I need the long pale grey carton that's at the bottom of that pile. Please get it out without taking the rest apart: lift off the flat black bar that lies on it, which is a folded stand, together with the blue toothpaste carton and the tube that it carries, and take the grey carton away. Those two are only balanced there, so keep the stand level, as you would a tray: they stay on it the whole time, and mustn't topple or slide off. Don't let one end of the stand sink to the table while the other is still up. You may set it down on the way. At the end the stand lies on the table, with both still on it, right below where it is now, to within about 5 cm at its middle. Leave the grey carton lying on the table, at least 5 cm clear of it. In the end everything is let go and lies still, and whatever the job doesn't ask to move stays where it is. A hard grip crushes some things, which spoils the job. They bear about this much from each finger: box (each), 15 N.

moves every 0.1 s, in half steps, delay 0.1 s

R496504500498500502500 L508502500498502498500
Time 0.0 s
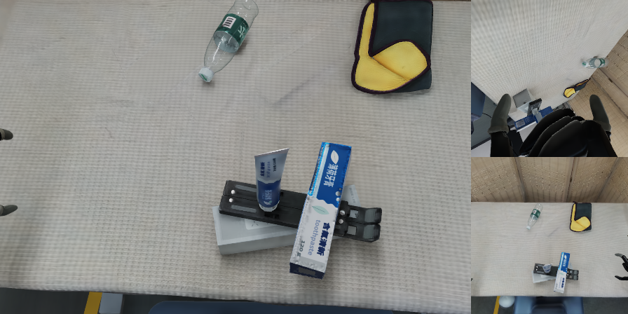C561 R594666326435567537504455589102e618595250 L399672334562568540497451587101e380600257

R492506498 L516504501496504498500
R482514497492502504492 L538512502492508496494
R472522496488502509492 L554516503488510495494
R466528494487502511493 L566520502484512493494
R465530492484502509500 L568520502484512493500
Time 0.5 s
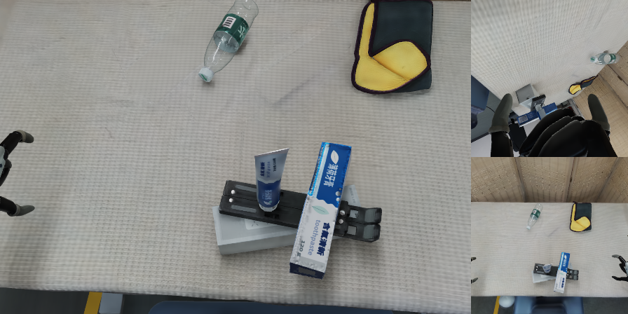C561 R590669325433566534507460591095e618595251 L408675334566568532500458591097e381599260

R467526492486502509500 L558518501486510495500
R468524494488502509500 L558518503486510495500
R466528494486502509500 L564520502484512493500
R461530492487502511500 L572522502484514493500
R461528492487502511493 L570522502486512493493
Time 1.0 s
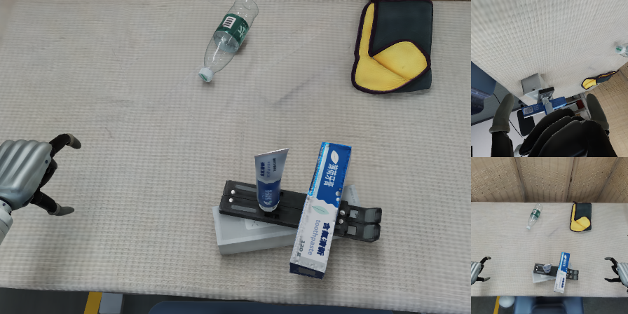C561 R583676324429565528512471595093e617597252 L424680335572568515508470595094e382598267

R461530492487502511493 L572522502486512493493
R462528494486502509500 L572520504486512493500
R461530492486502509500 L572520504486510493500
R459528492489502511500 L572520502486510495500
R462528494488502509500 L574520502486512493500
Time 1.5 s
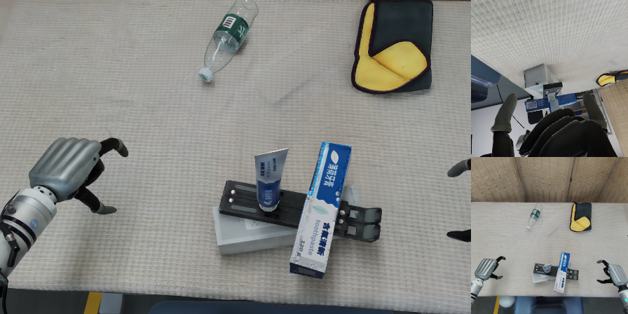C561 R574683322425562523516483597087e617601254 L441685335576565500516481597087e385599275

R462528494490502509500 L574520502488510493500
R462526494490500509500 L572522502488510495500
R462528494490500509500 L572522502488508495500
R462526496492502506500 L572520504490508495500
R464524496494502504500 L566518502492506496500
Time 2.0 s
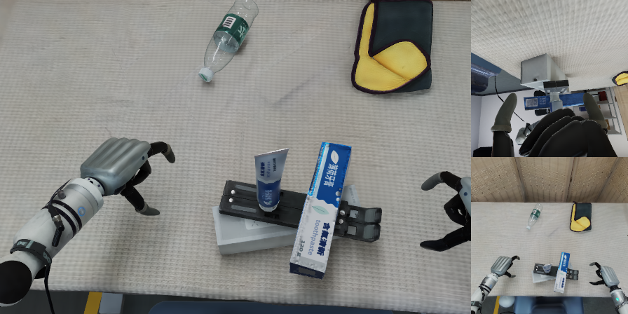C561 R566690320422559519518493598087e615607256 L459691336579560486523491597087e391604284

R468518496494500506500 L554516503494506498500
R480512499 L536510502496502496500
R484510499 L528508502
R486512499 L526508501
R488510499 L526506501498502500500
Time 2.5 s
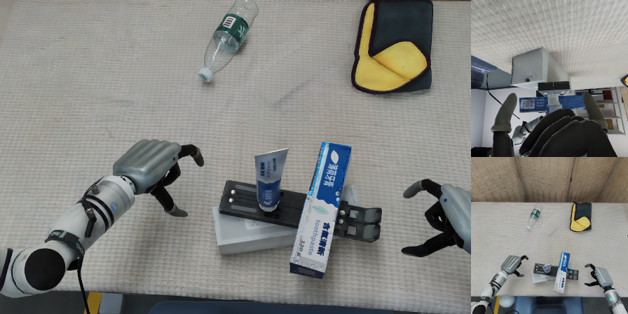C561 R560694319420557517518497598087e614612257 L470694336579558482526494596087e396608290

R492508498 L520506503
R494508498 L518504503
R494508498 L516504501
R494506498 L514502501
R494506498 L512502501
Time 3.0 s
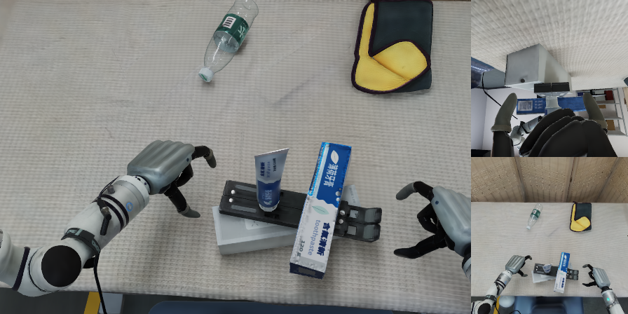C561 R557696319420557517518496598087e613615257 L475695336579558481527495596087e399611292

R494506498 L514504501
R498506498 L510502501
L504500502
hold
hold
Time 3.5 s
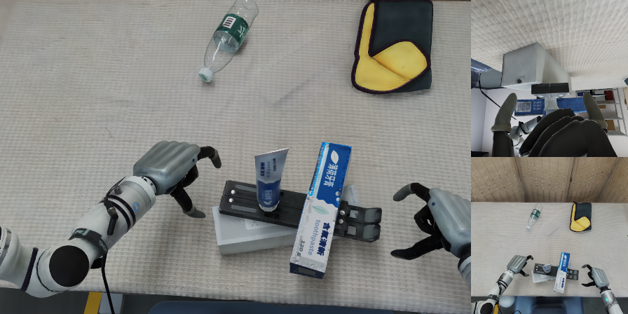C561 R557697319420557517518496598087e612616257 L477696336579558481527495596087e400612293

hold
R496502500 L506502500
R490504501 L510504499
R480506503 L520506497
R472506508498500500500 L524508495
R469504510498500502494 L530508492500500498494
R469502510500500502494 L528508492500500498494
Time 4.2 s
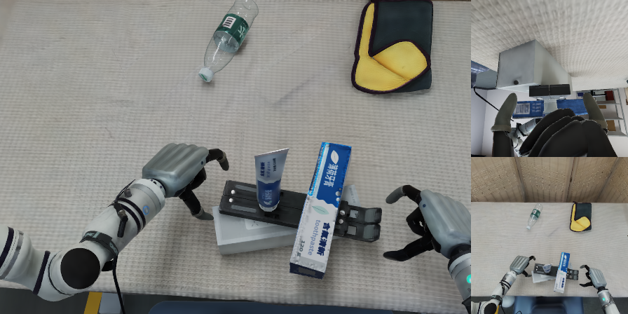C561 R553699319420558516519498598086e611619258 L481697335579558481527495596086e402615294

R478502507 L518506497
R484500507 L510504497
R488500507 L508504500
R490498505502500500492 L508502498500500500492
R496498504502500500492 L504500500500500500492
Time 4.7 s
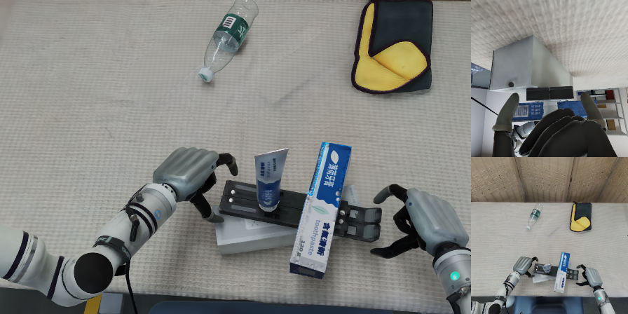C561 R549700320420558516519498598080e609622259 L484699334580557481527495596080e405618294

R500498502500500500484 L500500500500500500484
R500498502500500500484 L500500500500500500484
R500498502500500500484 L500500500500500500484
R498498502500500500486 L500500500500500500487
R498498502500500500492 L500500500500500500492
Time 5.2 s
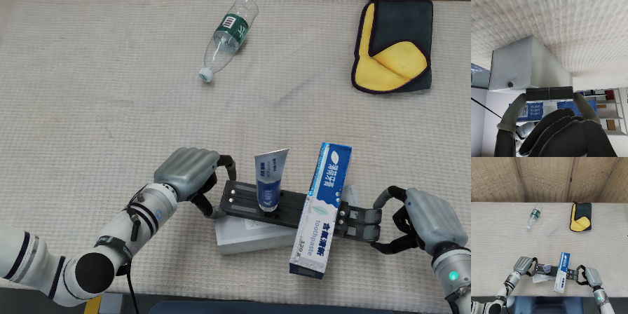C561 R549700320420558517519498598059e609622259 L485699334579558481527495596060e405618294

R498498502500500502492 L500500500500500500492
R500494502500500502492 L500496500500500500492
R500490502 L500492500
R500484502 L500484500
R502480502 L498480502
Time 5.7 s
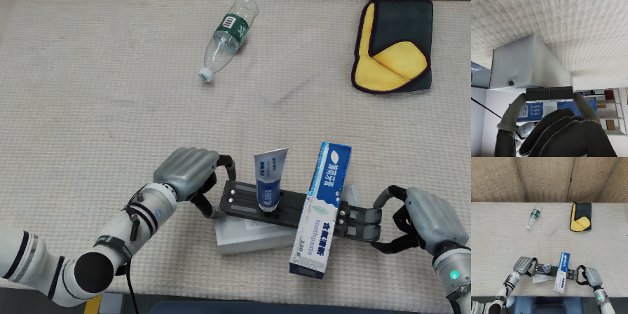C561 R549699320420557516519499598059e609622259 L484698334580557481527495596060e405617295

R502480502 L500482502
R504486502 L500486502
R502492502 L500492502
R502496502 L498496502
hold
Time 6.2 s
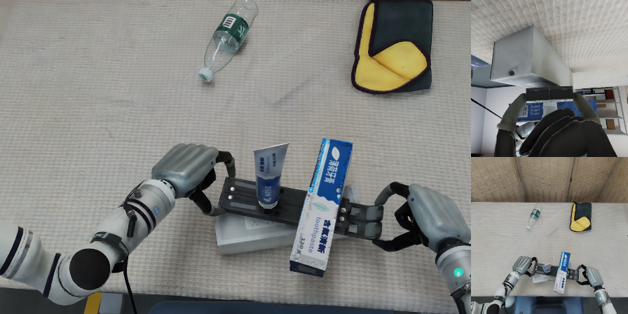C561 R549696320420557516519499598059e610620260 L484695334580557481527495596060e404615295

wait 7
R502500506 L500500504
R503500510 L500500508
R501502520 L499502516
R501502526 L499502524
R502502538500498500490 L500502534500498500490
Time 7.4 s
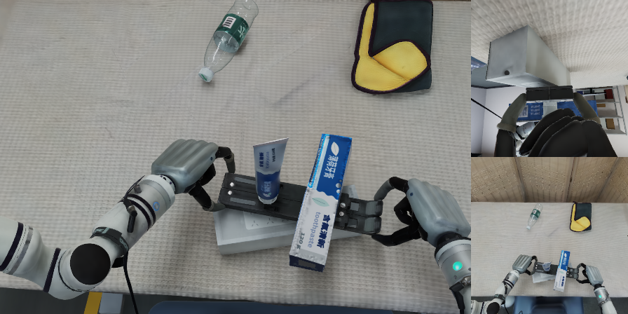C561 R549695323420557516519498598059e610619262 L484695337580557481527495596060e405614296

R503502546 L500502538
R503502556500496498490 L499500546500496500490
R504502562 L499500552
R504500568500496500490 L499500558500496500490
R504502570 L499500560
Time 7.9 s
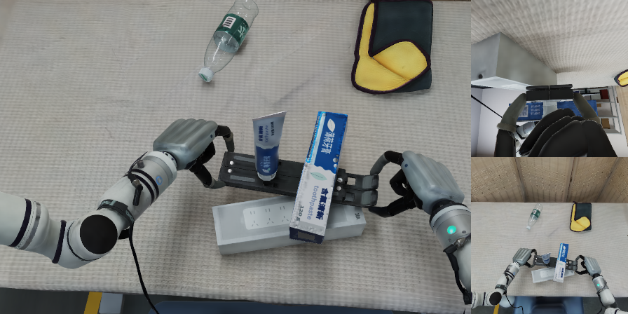C561 R549695337419557514516498599059e608616271 L484695350580557483524495597060e408612299

R504502574500496500490 L500500564500496500490
R504502576 L500500564500494500490
R505502546 L500500538
R504502544500498498490 L500502538
R503504558 L501504550498496500490
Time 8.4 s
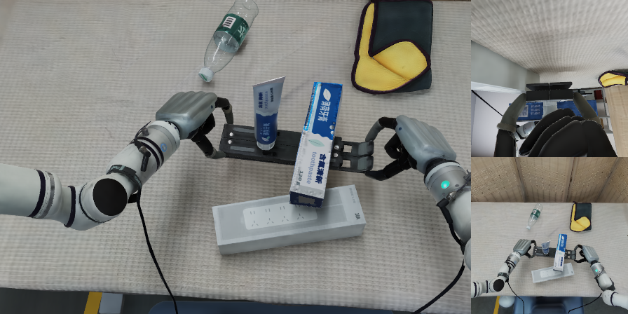C561 R549695351419557512513498599059e605613279 L484694362581557486521494598060e412611302

R504504572500496500490 L500502562
R502510566 L497508556498496500490
R503520558500496500490 L499520548
R505528552 L500526544500496500490
R504538542 L500536534
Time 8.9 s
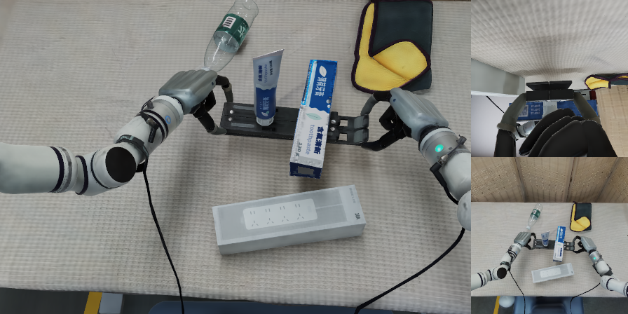C561 R549697367418556510510498599059e599614285 L484697375581557488519495598060e417613305

R502542536 L500540530
R503546524500500498490 L499546520
R503546514 L499546510498498500490
R502532506 L498532502
R502528502 L498526500
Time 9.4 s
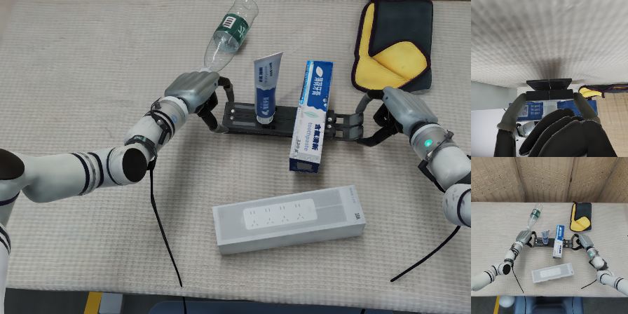C561 R549707373418557509509497600059e592623288 L484706381581558489518494598060e424622303

R504528500 L500526500
R504530498 L500530496
R502518500 L500518498
R502514500 L498514498
R502516500 L498516500
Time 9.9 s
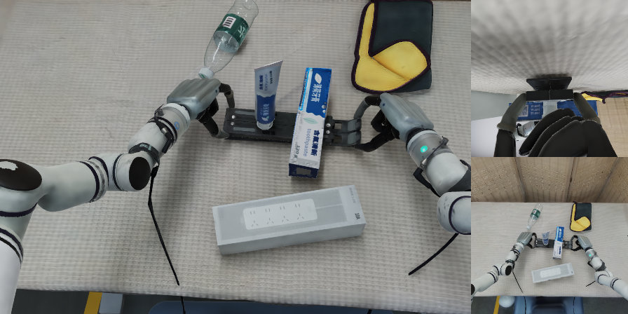C561 R549712374419558509509497600059e588627288 L484711381581558489517495598060e427627301

R504518498 L500518498
R504518498 L500516498
R502516498 L500516498
R502516498 L498514498
R502512498 L498510498
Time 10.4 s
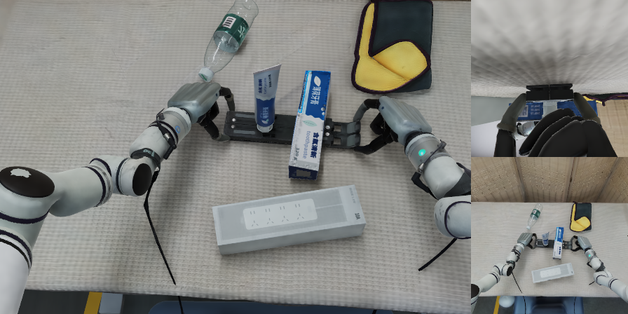C561 R549715374419557509509497600059e586630287 L484715381581557489517495598060e430629301

R502508498 L500506498
R502504498
R502504498
R502504498
R502504498
R502502498
hold
R502504498 L498504500
R502504498 L498504500
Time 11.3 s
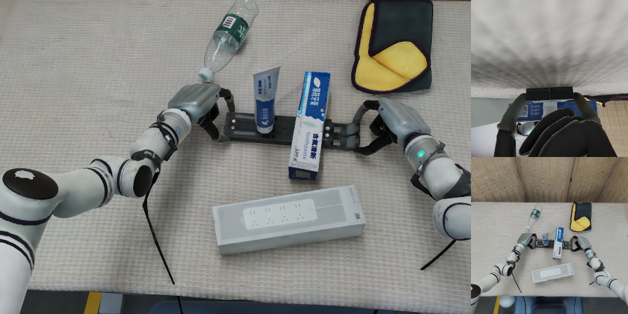C561 R549716374419557509509497600059e585630288 L484715381581557489517495598060e430630300

R500504498498498500540 L498504498
R500502498498498500540 L498504498
R502494500500498498530 L498504498
R500486500502498500512 L498504498
R506466498500500502507 L498504498
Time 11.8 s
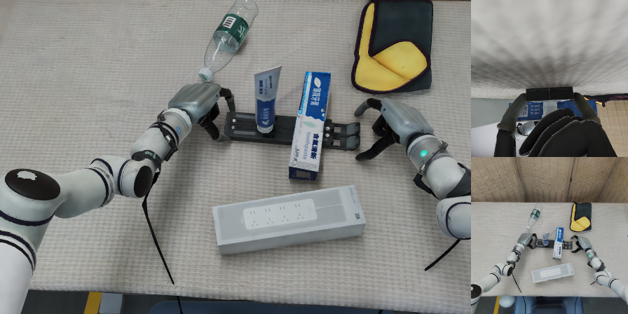C561 R551716374419558509509498600092e586629288 L484715382581557489517494598060e431630300

R516448497 L498504496
R520432493500500502500 L498504496
R519430485502496500500 L498504496
R507452486 L498504496
R502464468500496498500 L498504498
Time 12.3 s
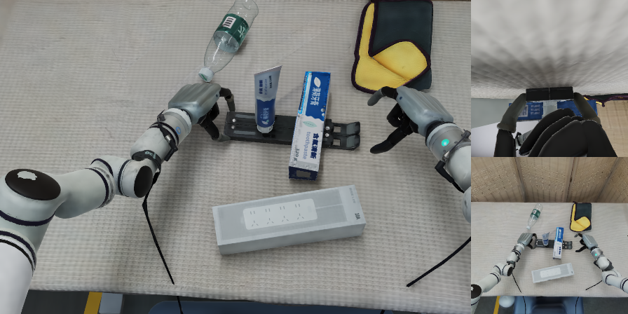C561 R556703372419559508508497600094e597618286 L484715382581557489517494598060e431630300

R499466444500492494500 L500504498
R501462442500492496500 L500504498
R494478436500490494500 L500504498
R488488429502488492500 L500504498
R486494423500488494500 L500502496
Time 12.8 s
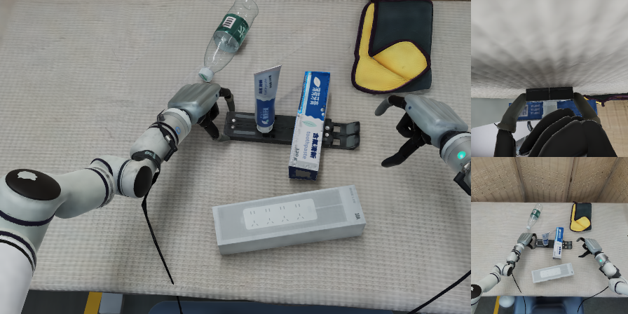C561 R556697357423564502500497600094e605609281 L484715382581557489517495598060e431630300

R489494453500494496500 L500504496
R483496455500494496500 L500504496
R473496443502490494500 L500504498
R466498428500488494500
R478496457500494498500 L500502496
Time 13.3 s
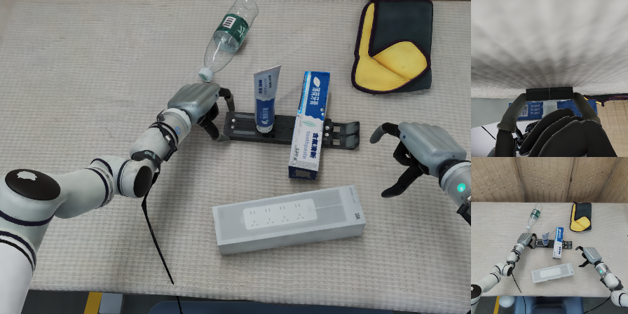C561 R552696342428569496492497600094e608607277 L484715382581557489517495598060e431630300

R470496462500494498500 L500502496
R459496452502492494500 L500502496
R444498437498490494500 L500504498
R464498460498494498500
R456494470500496500500
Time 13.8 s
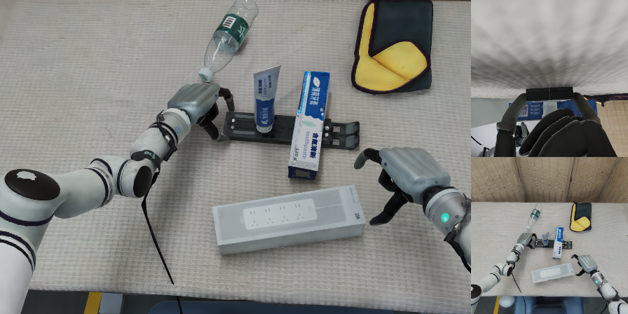C561 R545696332432573492487498599094e608609276 L484715382581557489517495598060e431630300

R442494469502494498500
R422494458500492500500
R420496474
R417494489
R422492498500498502500
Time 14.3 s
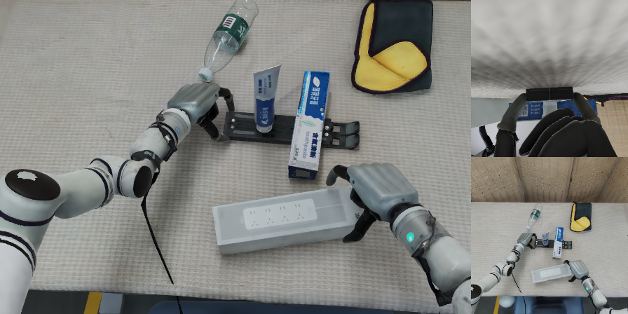C561 R532697326435575490483499599094e604615279 L484715382582557490516495598060e431630300

R448490501
R456492504
R460494506
R456492504
R466494506
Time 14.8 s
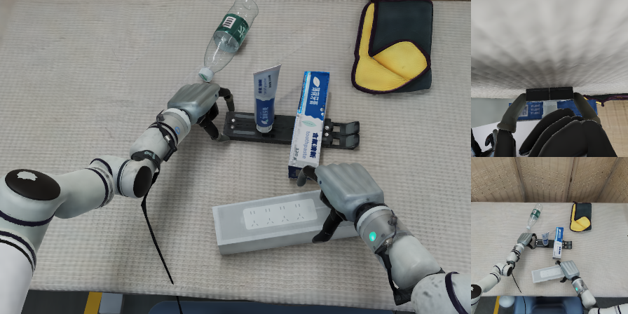C561 R520697326435575489483499598094e596622284 L484715382582557490516495598060e431630300

R472494506 Le506494506
R478494505 Le506492506
R480494503 L500502496
R480494503 L500502496
R480494503
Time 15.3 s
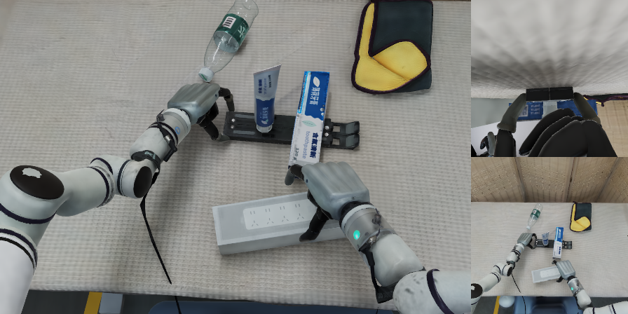C561 R515697326435575489483499598094e592625286 L484715382581557490516495598060e432629301

R480494503
R484494503
R490494503
R494496502
R496496502
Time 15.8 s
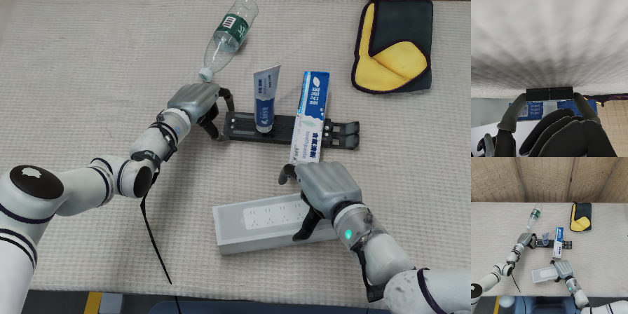C561 R513696327434575489483499598094e590626287 L484715382581557490516495598060e431629301

R496494502
R496494502
R496496502
R498496500
R498498500
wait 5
R500508500
R500518500
R500534498
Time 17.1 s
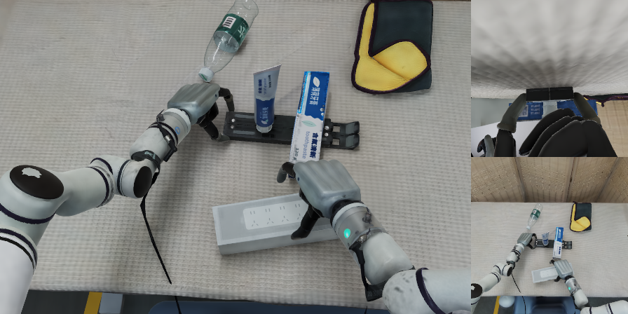C561 R512696327434574490483498598094e590626287 L484715382581557489516495598060e431629301

R502546496498498500500
R504532496
R506524496498498498492
R502522498500500500492
R502518496500500500484
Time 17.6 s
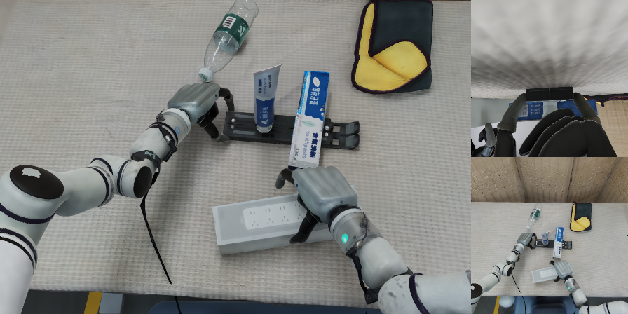C561 R512703327434574489481498598094e589629286 L484715382581557489516495598060e431629301

R502510496498500500484
R502504496498500500484
R504504498500500498484
R504502500500500498489
R502502498500500500492
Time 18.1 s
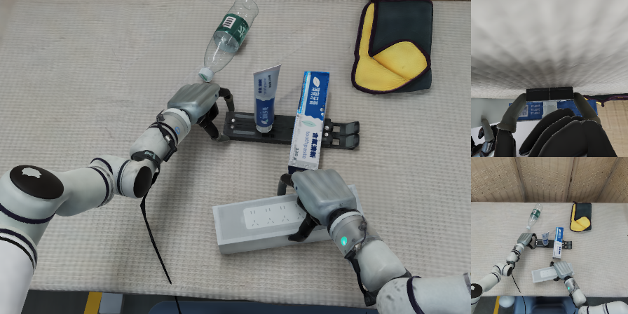C561 R512705327434574489481498598073e589630285 L484715382581557489516495598060e431629301

R502502498500500500492
R502490498
R502476500
R500466502
R498462504
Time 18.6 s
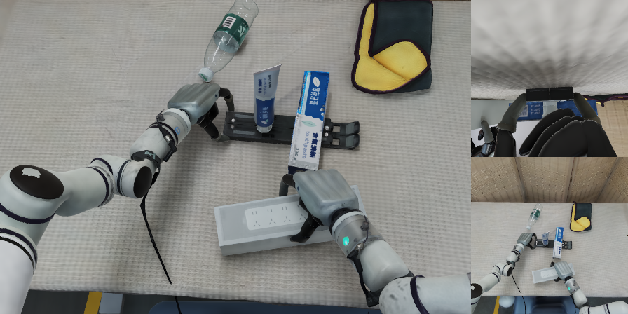C561 R513702326434575489481499598073e589629285 L484715382581557489516495598060e431629301

R498476502
R496490504
R498496502
R498496502
R498496502
R498498502
R498498502
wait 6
R508500500
R516500499500502500490
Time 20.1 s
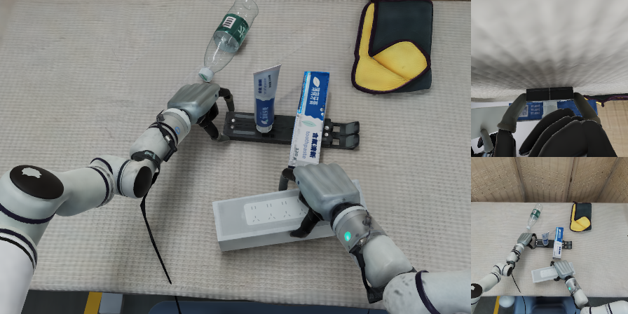C561 R512699327434574489481498598073e591626286 L484715382581557489516495598060e431629301

R540502500498504500490
R554502497498506500490
R572504496500508498490
R576504494498508498490
R566506494498506498490
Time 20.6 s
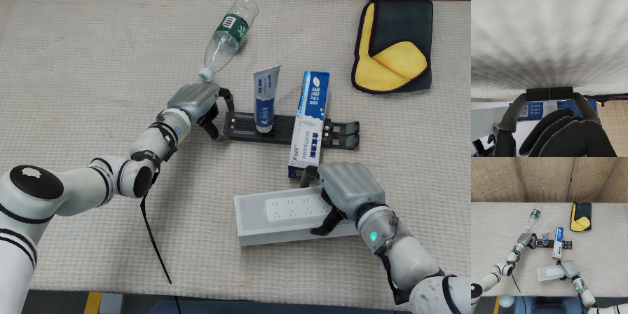C561 R523698327433574492486497599073e597622282 L484715382581557489516495598060e431629301

R564504496498506498490
R570506494498506498490
R582504495500508498490
R552506495
R554506495498504496490
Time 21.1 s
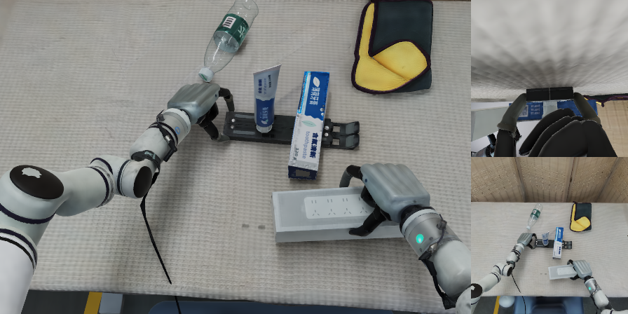C561 R539698327433574496491497600073e606615276 L484715382581557489516495598060e431629301

R562504494498506500490
R586506497498508496490
R556506495
R554504495500504498490
R562504494498506500490
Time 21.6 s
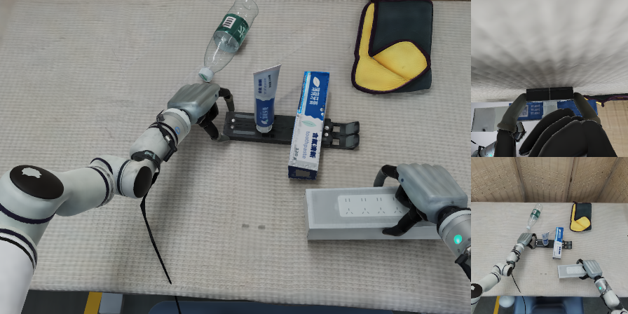C561 R552698327433574499495497600073e610609272 L484715382581557489517495598060e431629301

R588508495498510496490
R554504495500506498490
R554506493498504496490
R564504494498506498490
R586504497500508496490
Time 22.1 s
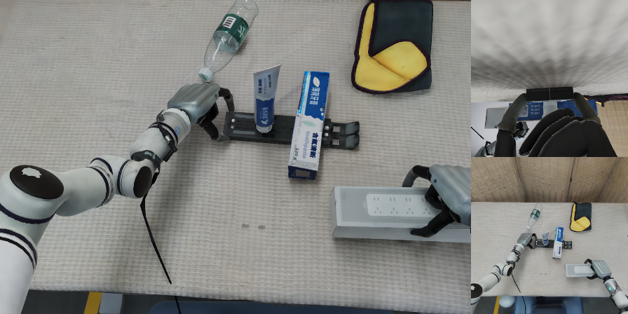C561 R566698327432573502500498600073e613604267 L484715382581557489517495598060e431629301

R556506495
R556506493498504496490
R564504492498506500490
R586504495498510496490
R558506495498506496490
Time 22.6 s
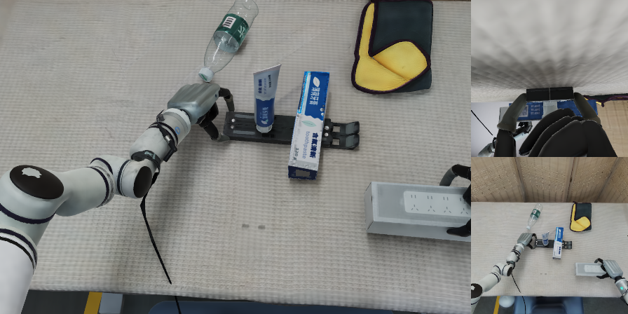C561 R581698327432573506506498600073e615600264 L484715382581557489517495598060e431629301

R554504495498504498490
R564504492498506500490
R588504493500510496490
R556504493500506496490
R556504495500504496490
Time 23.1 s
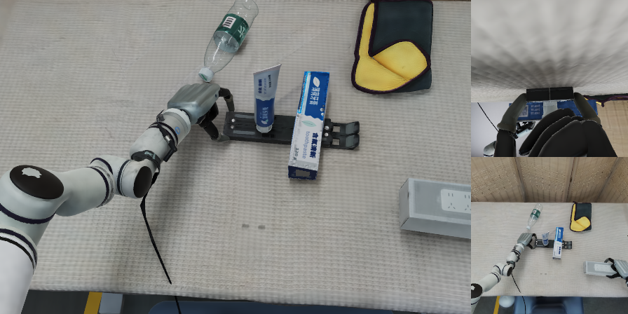C561 R596698327433574509511498599073e616599262 L484715382581557489517495598060e431629301

R564506494498506500490
R574508494498508496490
R558512493498506496490
R546516493
R540516494500504498490
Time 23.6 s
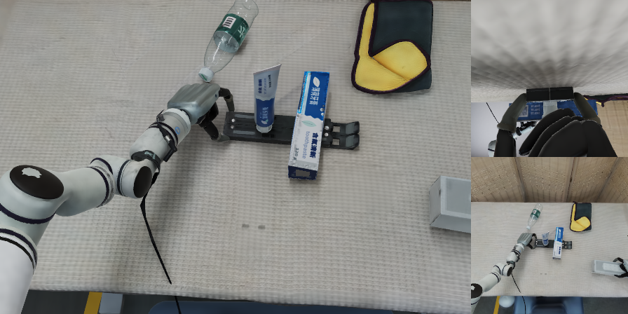C561 R609699327434574512515498599073e616600261 L484715382581557489517495598060e431629301

R532512494
R518508495
R516510495
R514512495498502500490
R516512493
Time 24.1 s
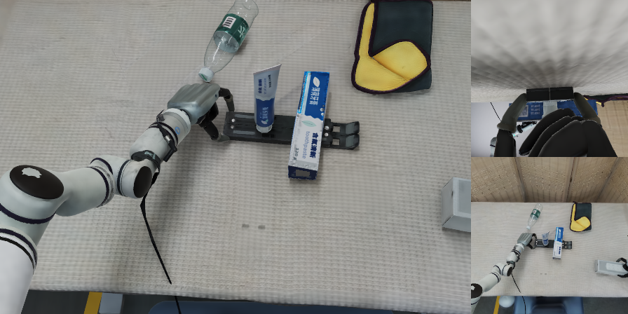C561 R615701327434574513517497599073e615603260 L484715382581557489517495598060e431629301

R514512493
R514512493
R510512495
R506512496
R504508494
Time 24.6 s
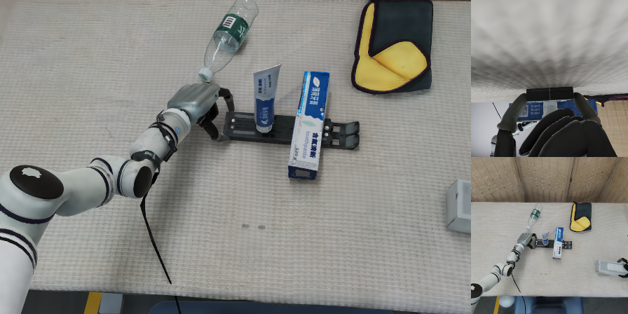C561 R617704327435575513517498599073e615606261 L484715382581557489517495598060e431629301

R502504494
R504502494
R504502496
R504502496
R504502496
R502502496
R502502496
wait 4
R500500500500502500528
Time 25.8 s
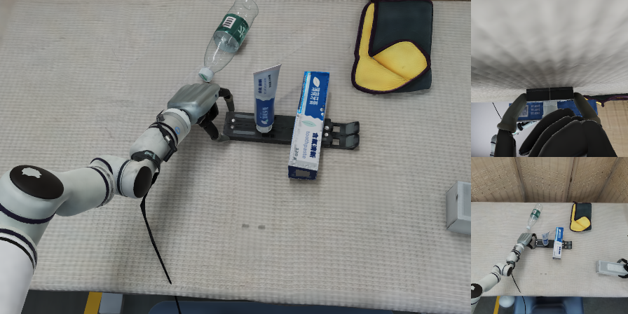C561 R617704326435574513517498598073e615606260 L484715382581557489517495598060e431629301

R500500500500502500528
R500488500500500502516
R500474504502500500505
R498458506
R494448508
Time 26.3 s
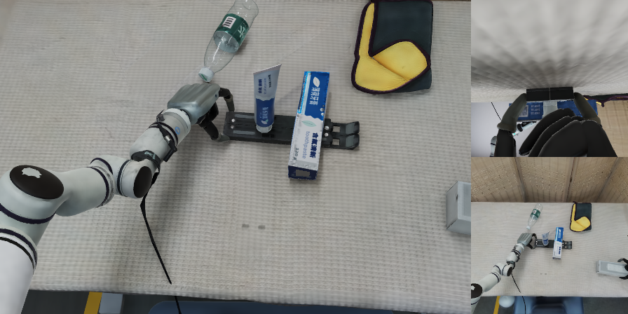C561 R617702325435575513518498598090e615603260 L484715382581557489517495598060e431629301

R479458521500500504500
R462472534500498506500
R444486543502496506500
R443492549502496506500
R442496545502498508500
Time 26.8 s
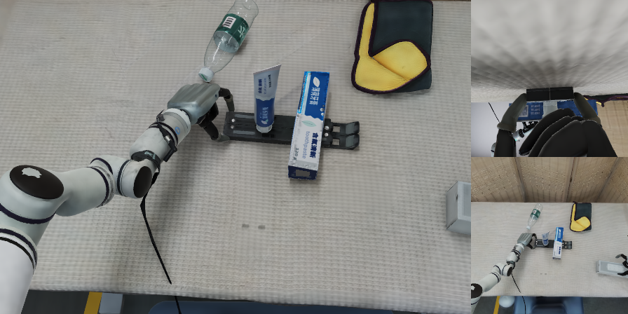C561 R609695332432573512517499599090e615596264 L484715382581557489517495598060e431629301

R440496545502498508493
R437498548502498508493
R433498552502496508500
R452498537500496506500
R452498537500496506500
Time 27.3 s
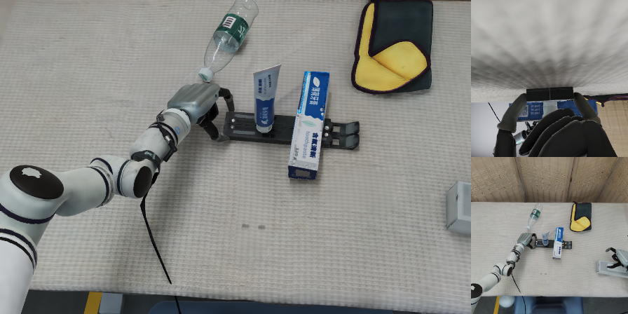C561 R597695342429569512515498599089e613598269 L484715382581557489517495598060e431629301

R446498543502498506500
R433496550502496508500
R450496535502498506500
R452498537502498506500
R444502543500498508500
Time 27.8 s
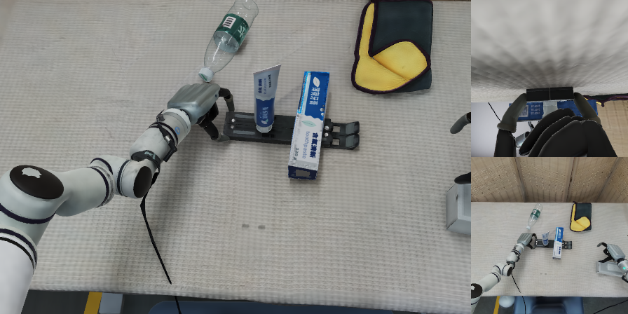C561 R585695352425566511514498599088e610601276 L484715382581557489517495598060e431629301

R433502552502496508500
R452500537
R454508533500496504500
R448516541500498506500
R437520548502496508500
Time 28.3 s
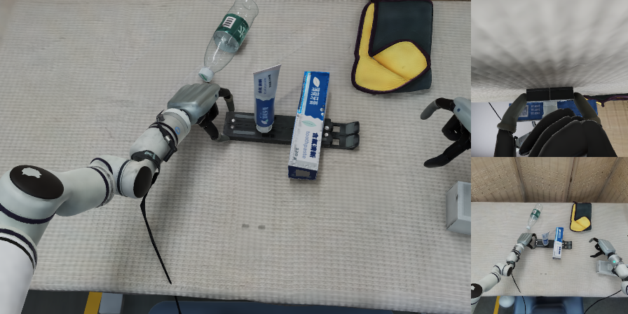C561 R574697360423563510511498599088e606605281 L484715382581557489517495598060e431629301

R456514533
R460522530
R458530534502498504500
R450532533500496506500
R467524526
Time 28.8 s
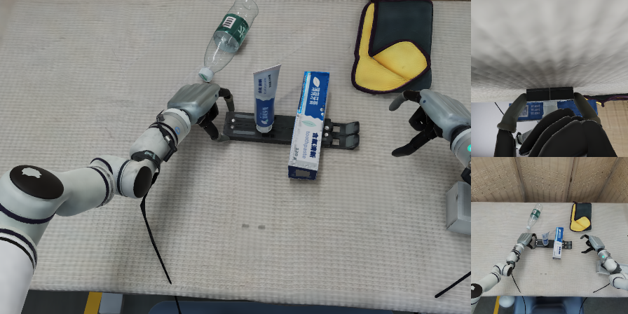C561 R562704369420559508509498600088e598615287 L484715382581557489517495598060e431629301

R475520519502500502500
R479522515
R481522511
R485516511500498502500
R486512509
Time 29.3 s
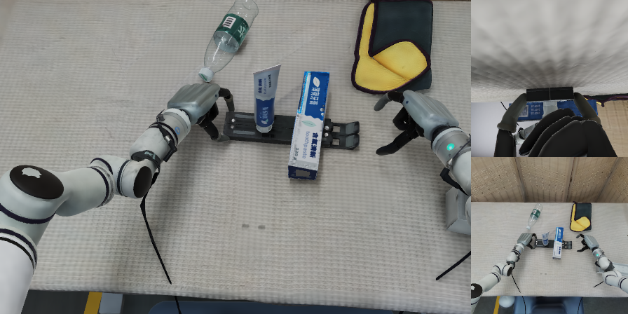C561 R559709373419558509509498600088e592621289 L484715382581557489517495598060e431629301

R490512507
R490508505
R494510502
R494512502
R494514500
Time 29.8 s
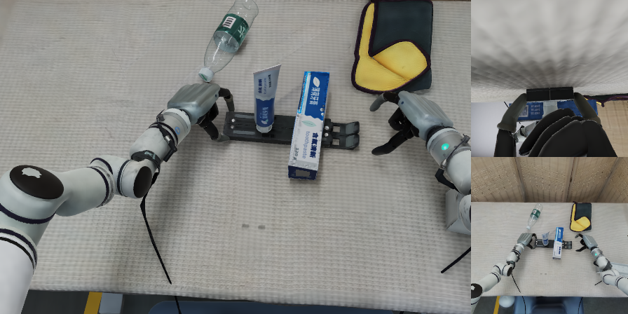C561 R558712374419558509509498600088e589624289 L484715382581557489517495598060e431629301

R494508500
R496502500
R496498502
R494498500
R494498500
R496498502
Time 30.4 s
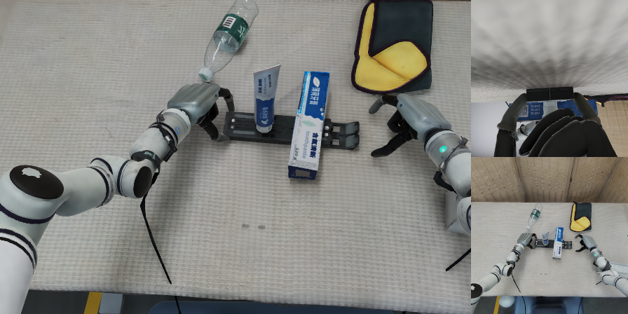C561 R557713374419558508509498600088e588626289 L484715382581557489517495598060e431629301

R498498502
hold
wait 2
R494502500
R488504501
R480508501
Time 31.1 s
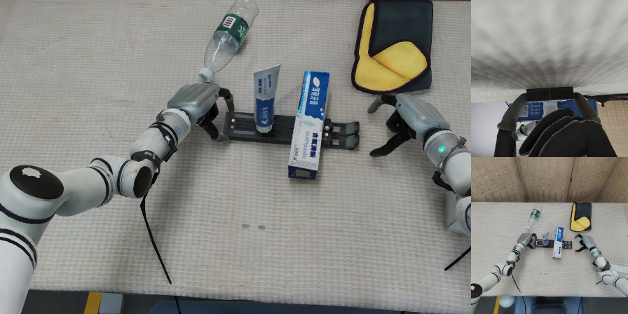C561 R556713374419558508508498600088e587626289 L484715382581557489517495598060e431629301

R474510503
R470512504500500502492
R470510504500500502492
R484506503
R490504503
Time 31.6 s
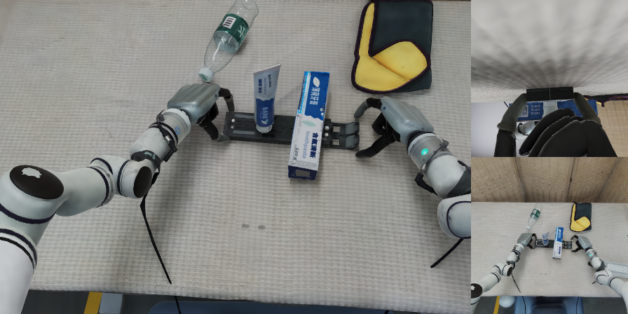C561 R550716374418557508508498600081e584629290 L484715382581557489517495598060e431629301

R494504502
R492502500500500500492
R498500502500502500492
R500500502500502500484
R500500500500500500484
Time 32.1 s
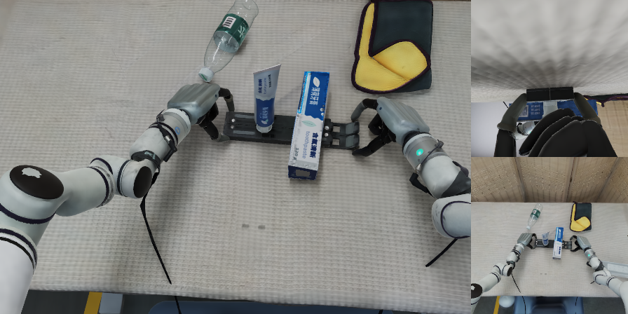C561 R549716375419558508508497600070e583630290 L484715382581557489517495598060e431629301

R500500500500500500484
R500500500500500500486
R500500500500500500492
R500500500500500500492
R500494500500500500492 L502498498
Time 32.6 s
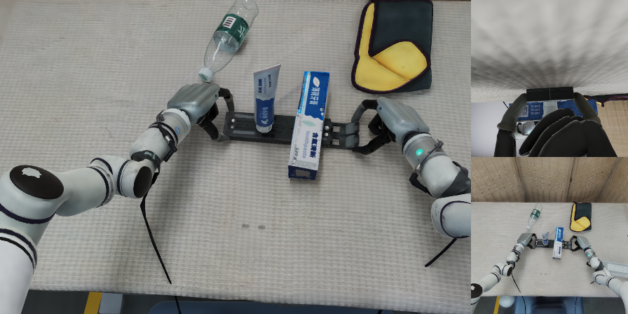C561 R549716375419558508509497600059e583629290 L484715382581557489516495598060e431629301

R500490500 L500492498
R502482500 L500484498
R504474504 L502476502
R506474508 L504474506
R506478508 L504478504
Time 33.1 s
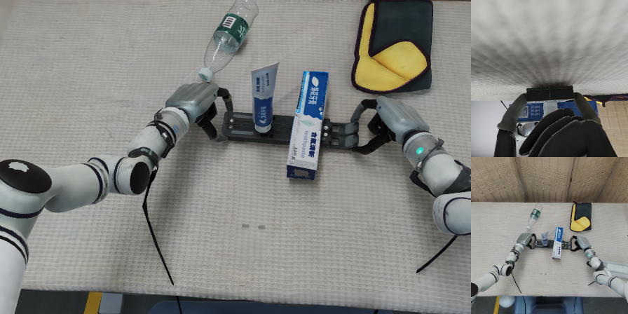C561 R548714374419558507508499600059e585627290 L483713381581558489517496598060e429627302

R506486506 L504486504
R506490506 L504490504
R506492506 L504492504
R506492508 L504492504
R506492508 L504492506
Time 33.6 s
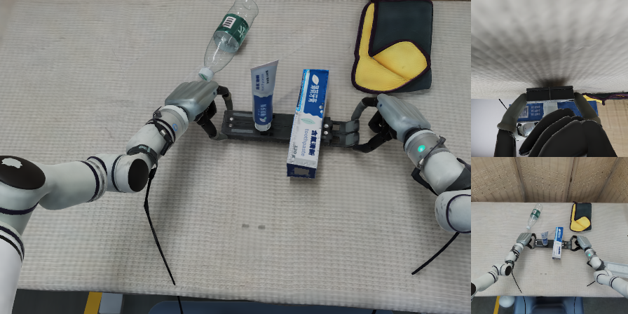C561 R548713373419558507508499600059e587625290 L483712381581558488517496599060e427626302

R506492508 L504492506
R506494506 L504492504
R504496506 L502494502
R504498504 L502498502
R504498502
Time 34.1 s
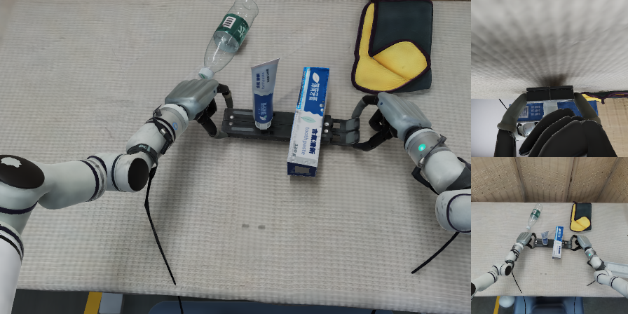C561 R548712374419558508508498600059e587625290 L483711381581558489517495598060e427625302

R504500502
hold
hold
R502500496 L500500496
R502500492 L500500492
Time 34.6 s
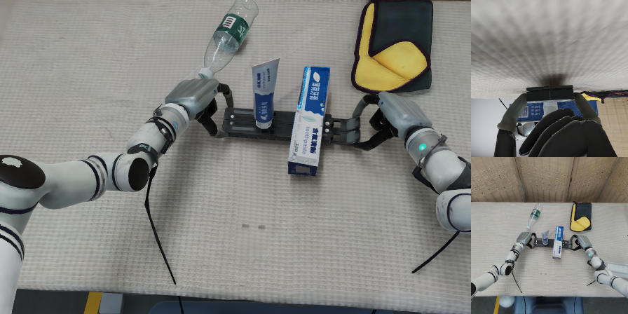C561 R549712374419558508508497600059e587625290 L483711381581558489517495598060e427625302

R501500480 L501500482
R500500472 L501500474
R500500460500504502490 L498502466500502498490
R499498452 L498502460
R497498444 L497502452500504500490
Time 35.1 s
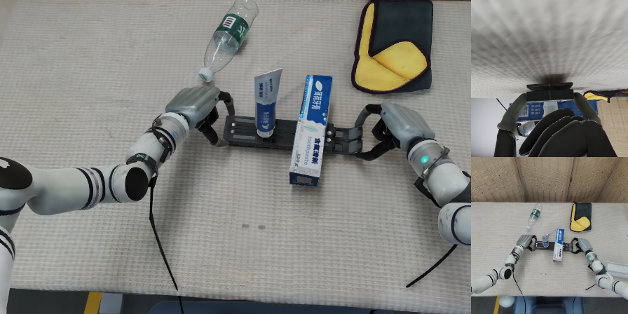C561 R549712366419558509509497600059e592625287 L484711374581557488518495598061e423625301

R498498438500504502490 L497500448
R498500430 L499502440500504502490
R498500426498504502490 L498502436
R496498424498504502490 L496502436500504500490
R496498422500506502490 L496502434
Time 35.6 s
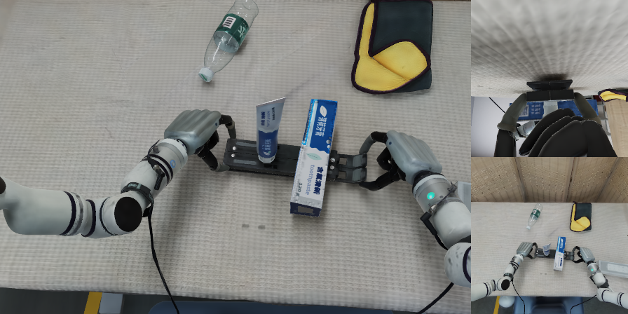C561 R549712352420558512512497599059e598625280 L484711361581557486521495598061e417624299

R497498452 L498502460
R497498452 L498502460498502500490
R497496440500502502490 L497500450500504500490
R496500428500504502490 L496504438
R494498434 L497502444500504502490
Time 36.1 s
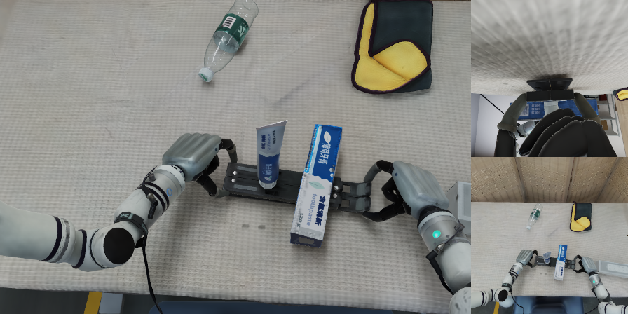C561 R549712337420558514516497599059e601627272 L485711348581557484523495597061e412625295

R494498458 L496502466
R494500466500502502490 L494506472
R494502464 L494508472
R494504466 L494510472500502502490
R495504474 L495510480
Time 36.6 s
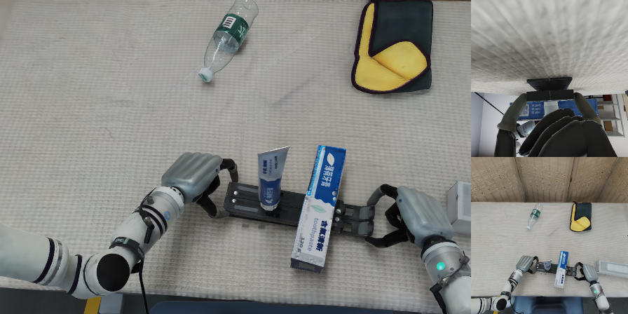C561 R550713326420558516518498598059e603629265 L485712339580557482526495597061e410627292

R495506478 L495512482
R495508478500500500490 L495512484
R493506482 L495512488
R493508486 L493512490
R493510488 L494514492500502500490
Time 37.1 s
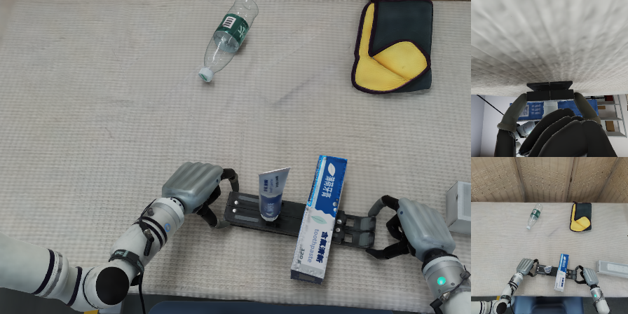C561 R550714322420558517519497598059e602631262 L485713335580557481526495596061e410629290

R493510488 L494514494
R494508492 L496512496
R496508494 L496512496
R494506494 L496508498
R494504494 L496508498
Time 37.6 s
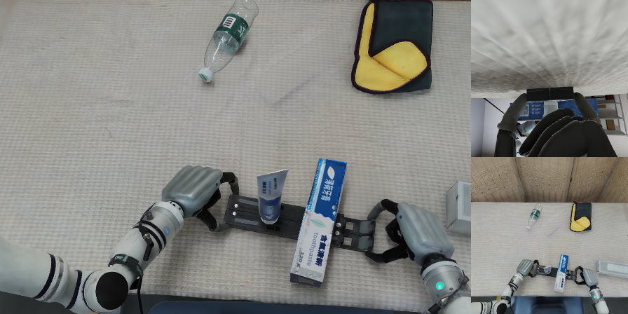C561 R550716321420557517519497598059e602632261 L485715334581556481527494596061e410630290

R494502494 L494508496
R494502494 L494508496
R494502494 L494508496
R494502494 L494508496
R494502494 L496508496
R494502494 L496508496
R494502494 L494508496
R494502496 L494508496
R494502496 L494508496
R494500496 L494508498
R496500496 L494508498
R496500498 L494508496
R496500498 L494508496
R496500498 L494508498
R496500498 L494508498
R496500498 L494508496
L494506496
L494506498
L494508496
R498500498500500500540 L496504496498500502540
R498498498500500500540 L494502498498500502540
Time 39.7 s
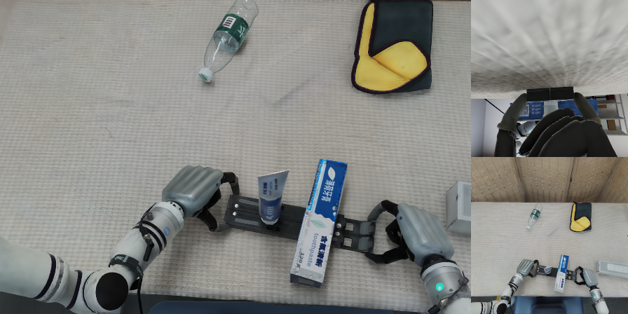C561 R549717320420558516518498598066e602632261 L485716334580557481528494596068e410630290

R506490504500502500530 L492494500498498500530
R522482507502506498512 L492486506500498500511
R528464506502504498507 L484476509502498500506
R534450504 L476466509
R540444504 L473462512
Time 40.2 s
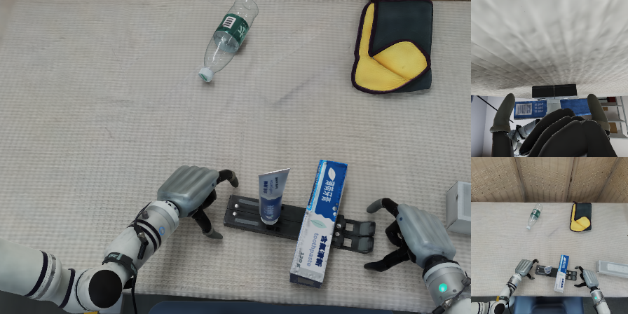C561 R549712319419557515517499599094e604629261 L482713334579558480528495596095e408627290

R540442502 L473464512
R532456502 L478472509
R526468503 L484480507
R518484503 L494488504
R514492505 L498492504
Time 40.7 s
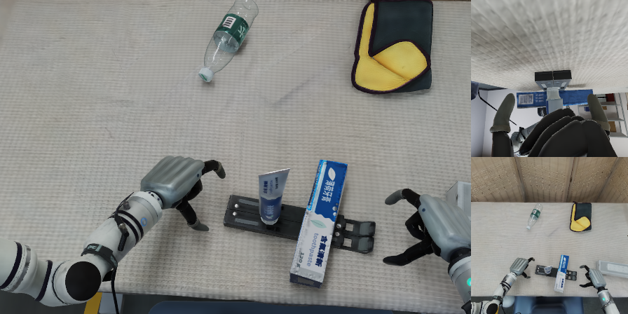C561 R555702318419557515517499598094e610620261 L477707335579558481527495596095e403621291

R510496505 L500494502
R510498507 L500496504
R512498507 L500496504
R510498507 L500496504
R508498506 L500498504
R506498504
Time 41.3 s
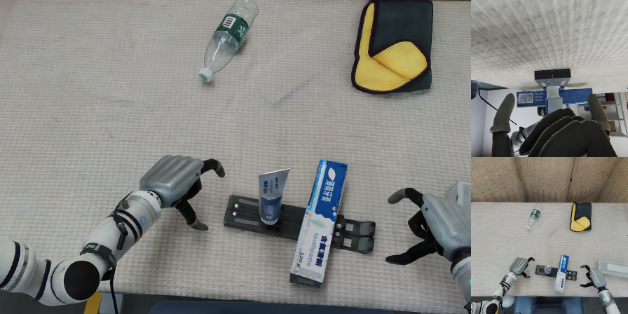C561 R556702318420557516518498598094e610619261 L477706335579558481527495596095e403620291

R504498502
hold
hold
hold
hold
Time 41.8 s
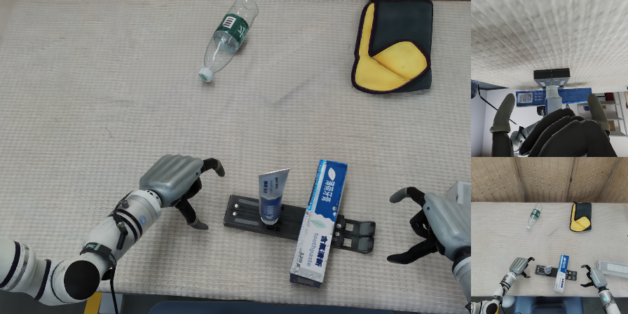C561 R556701319420558516519498598094e610619261 L477706335580557481527495596095e403620291

hold
hold
hold
hold
hold
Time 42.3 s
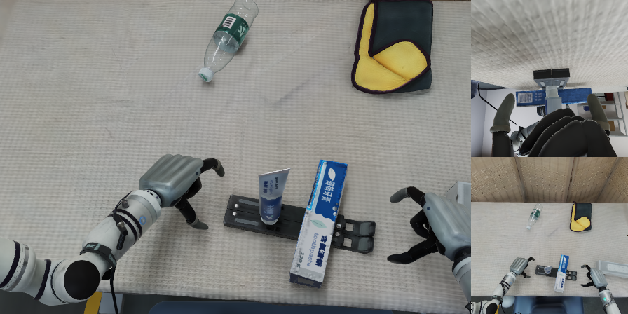C561 R556701319420558516519498598094e610619261 L477706335580558481527495596095e403620291

hold
hold
hold
hold
hold
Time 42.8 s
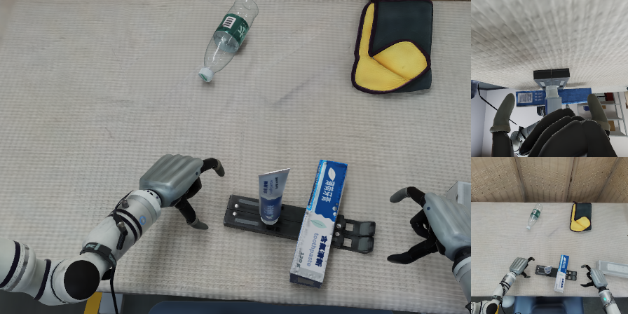C561 R556701319420558516519498598094e610619261 L477706335580558481527495596095e403620291

done
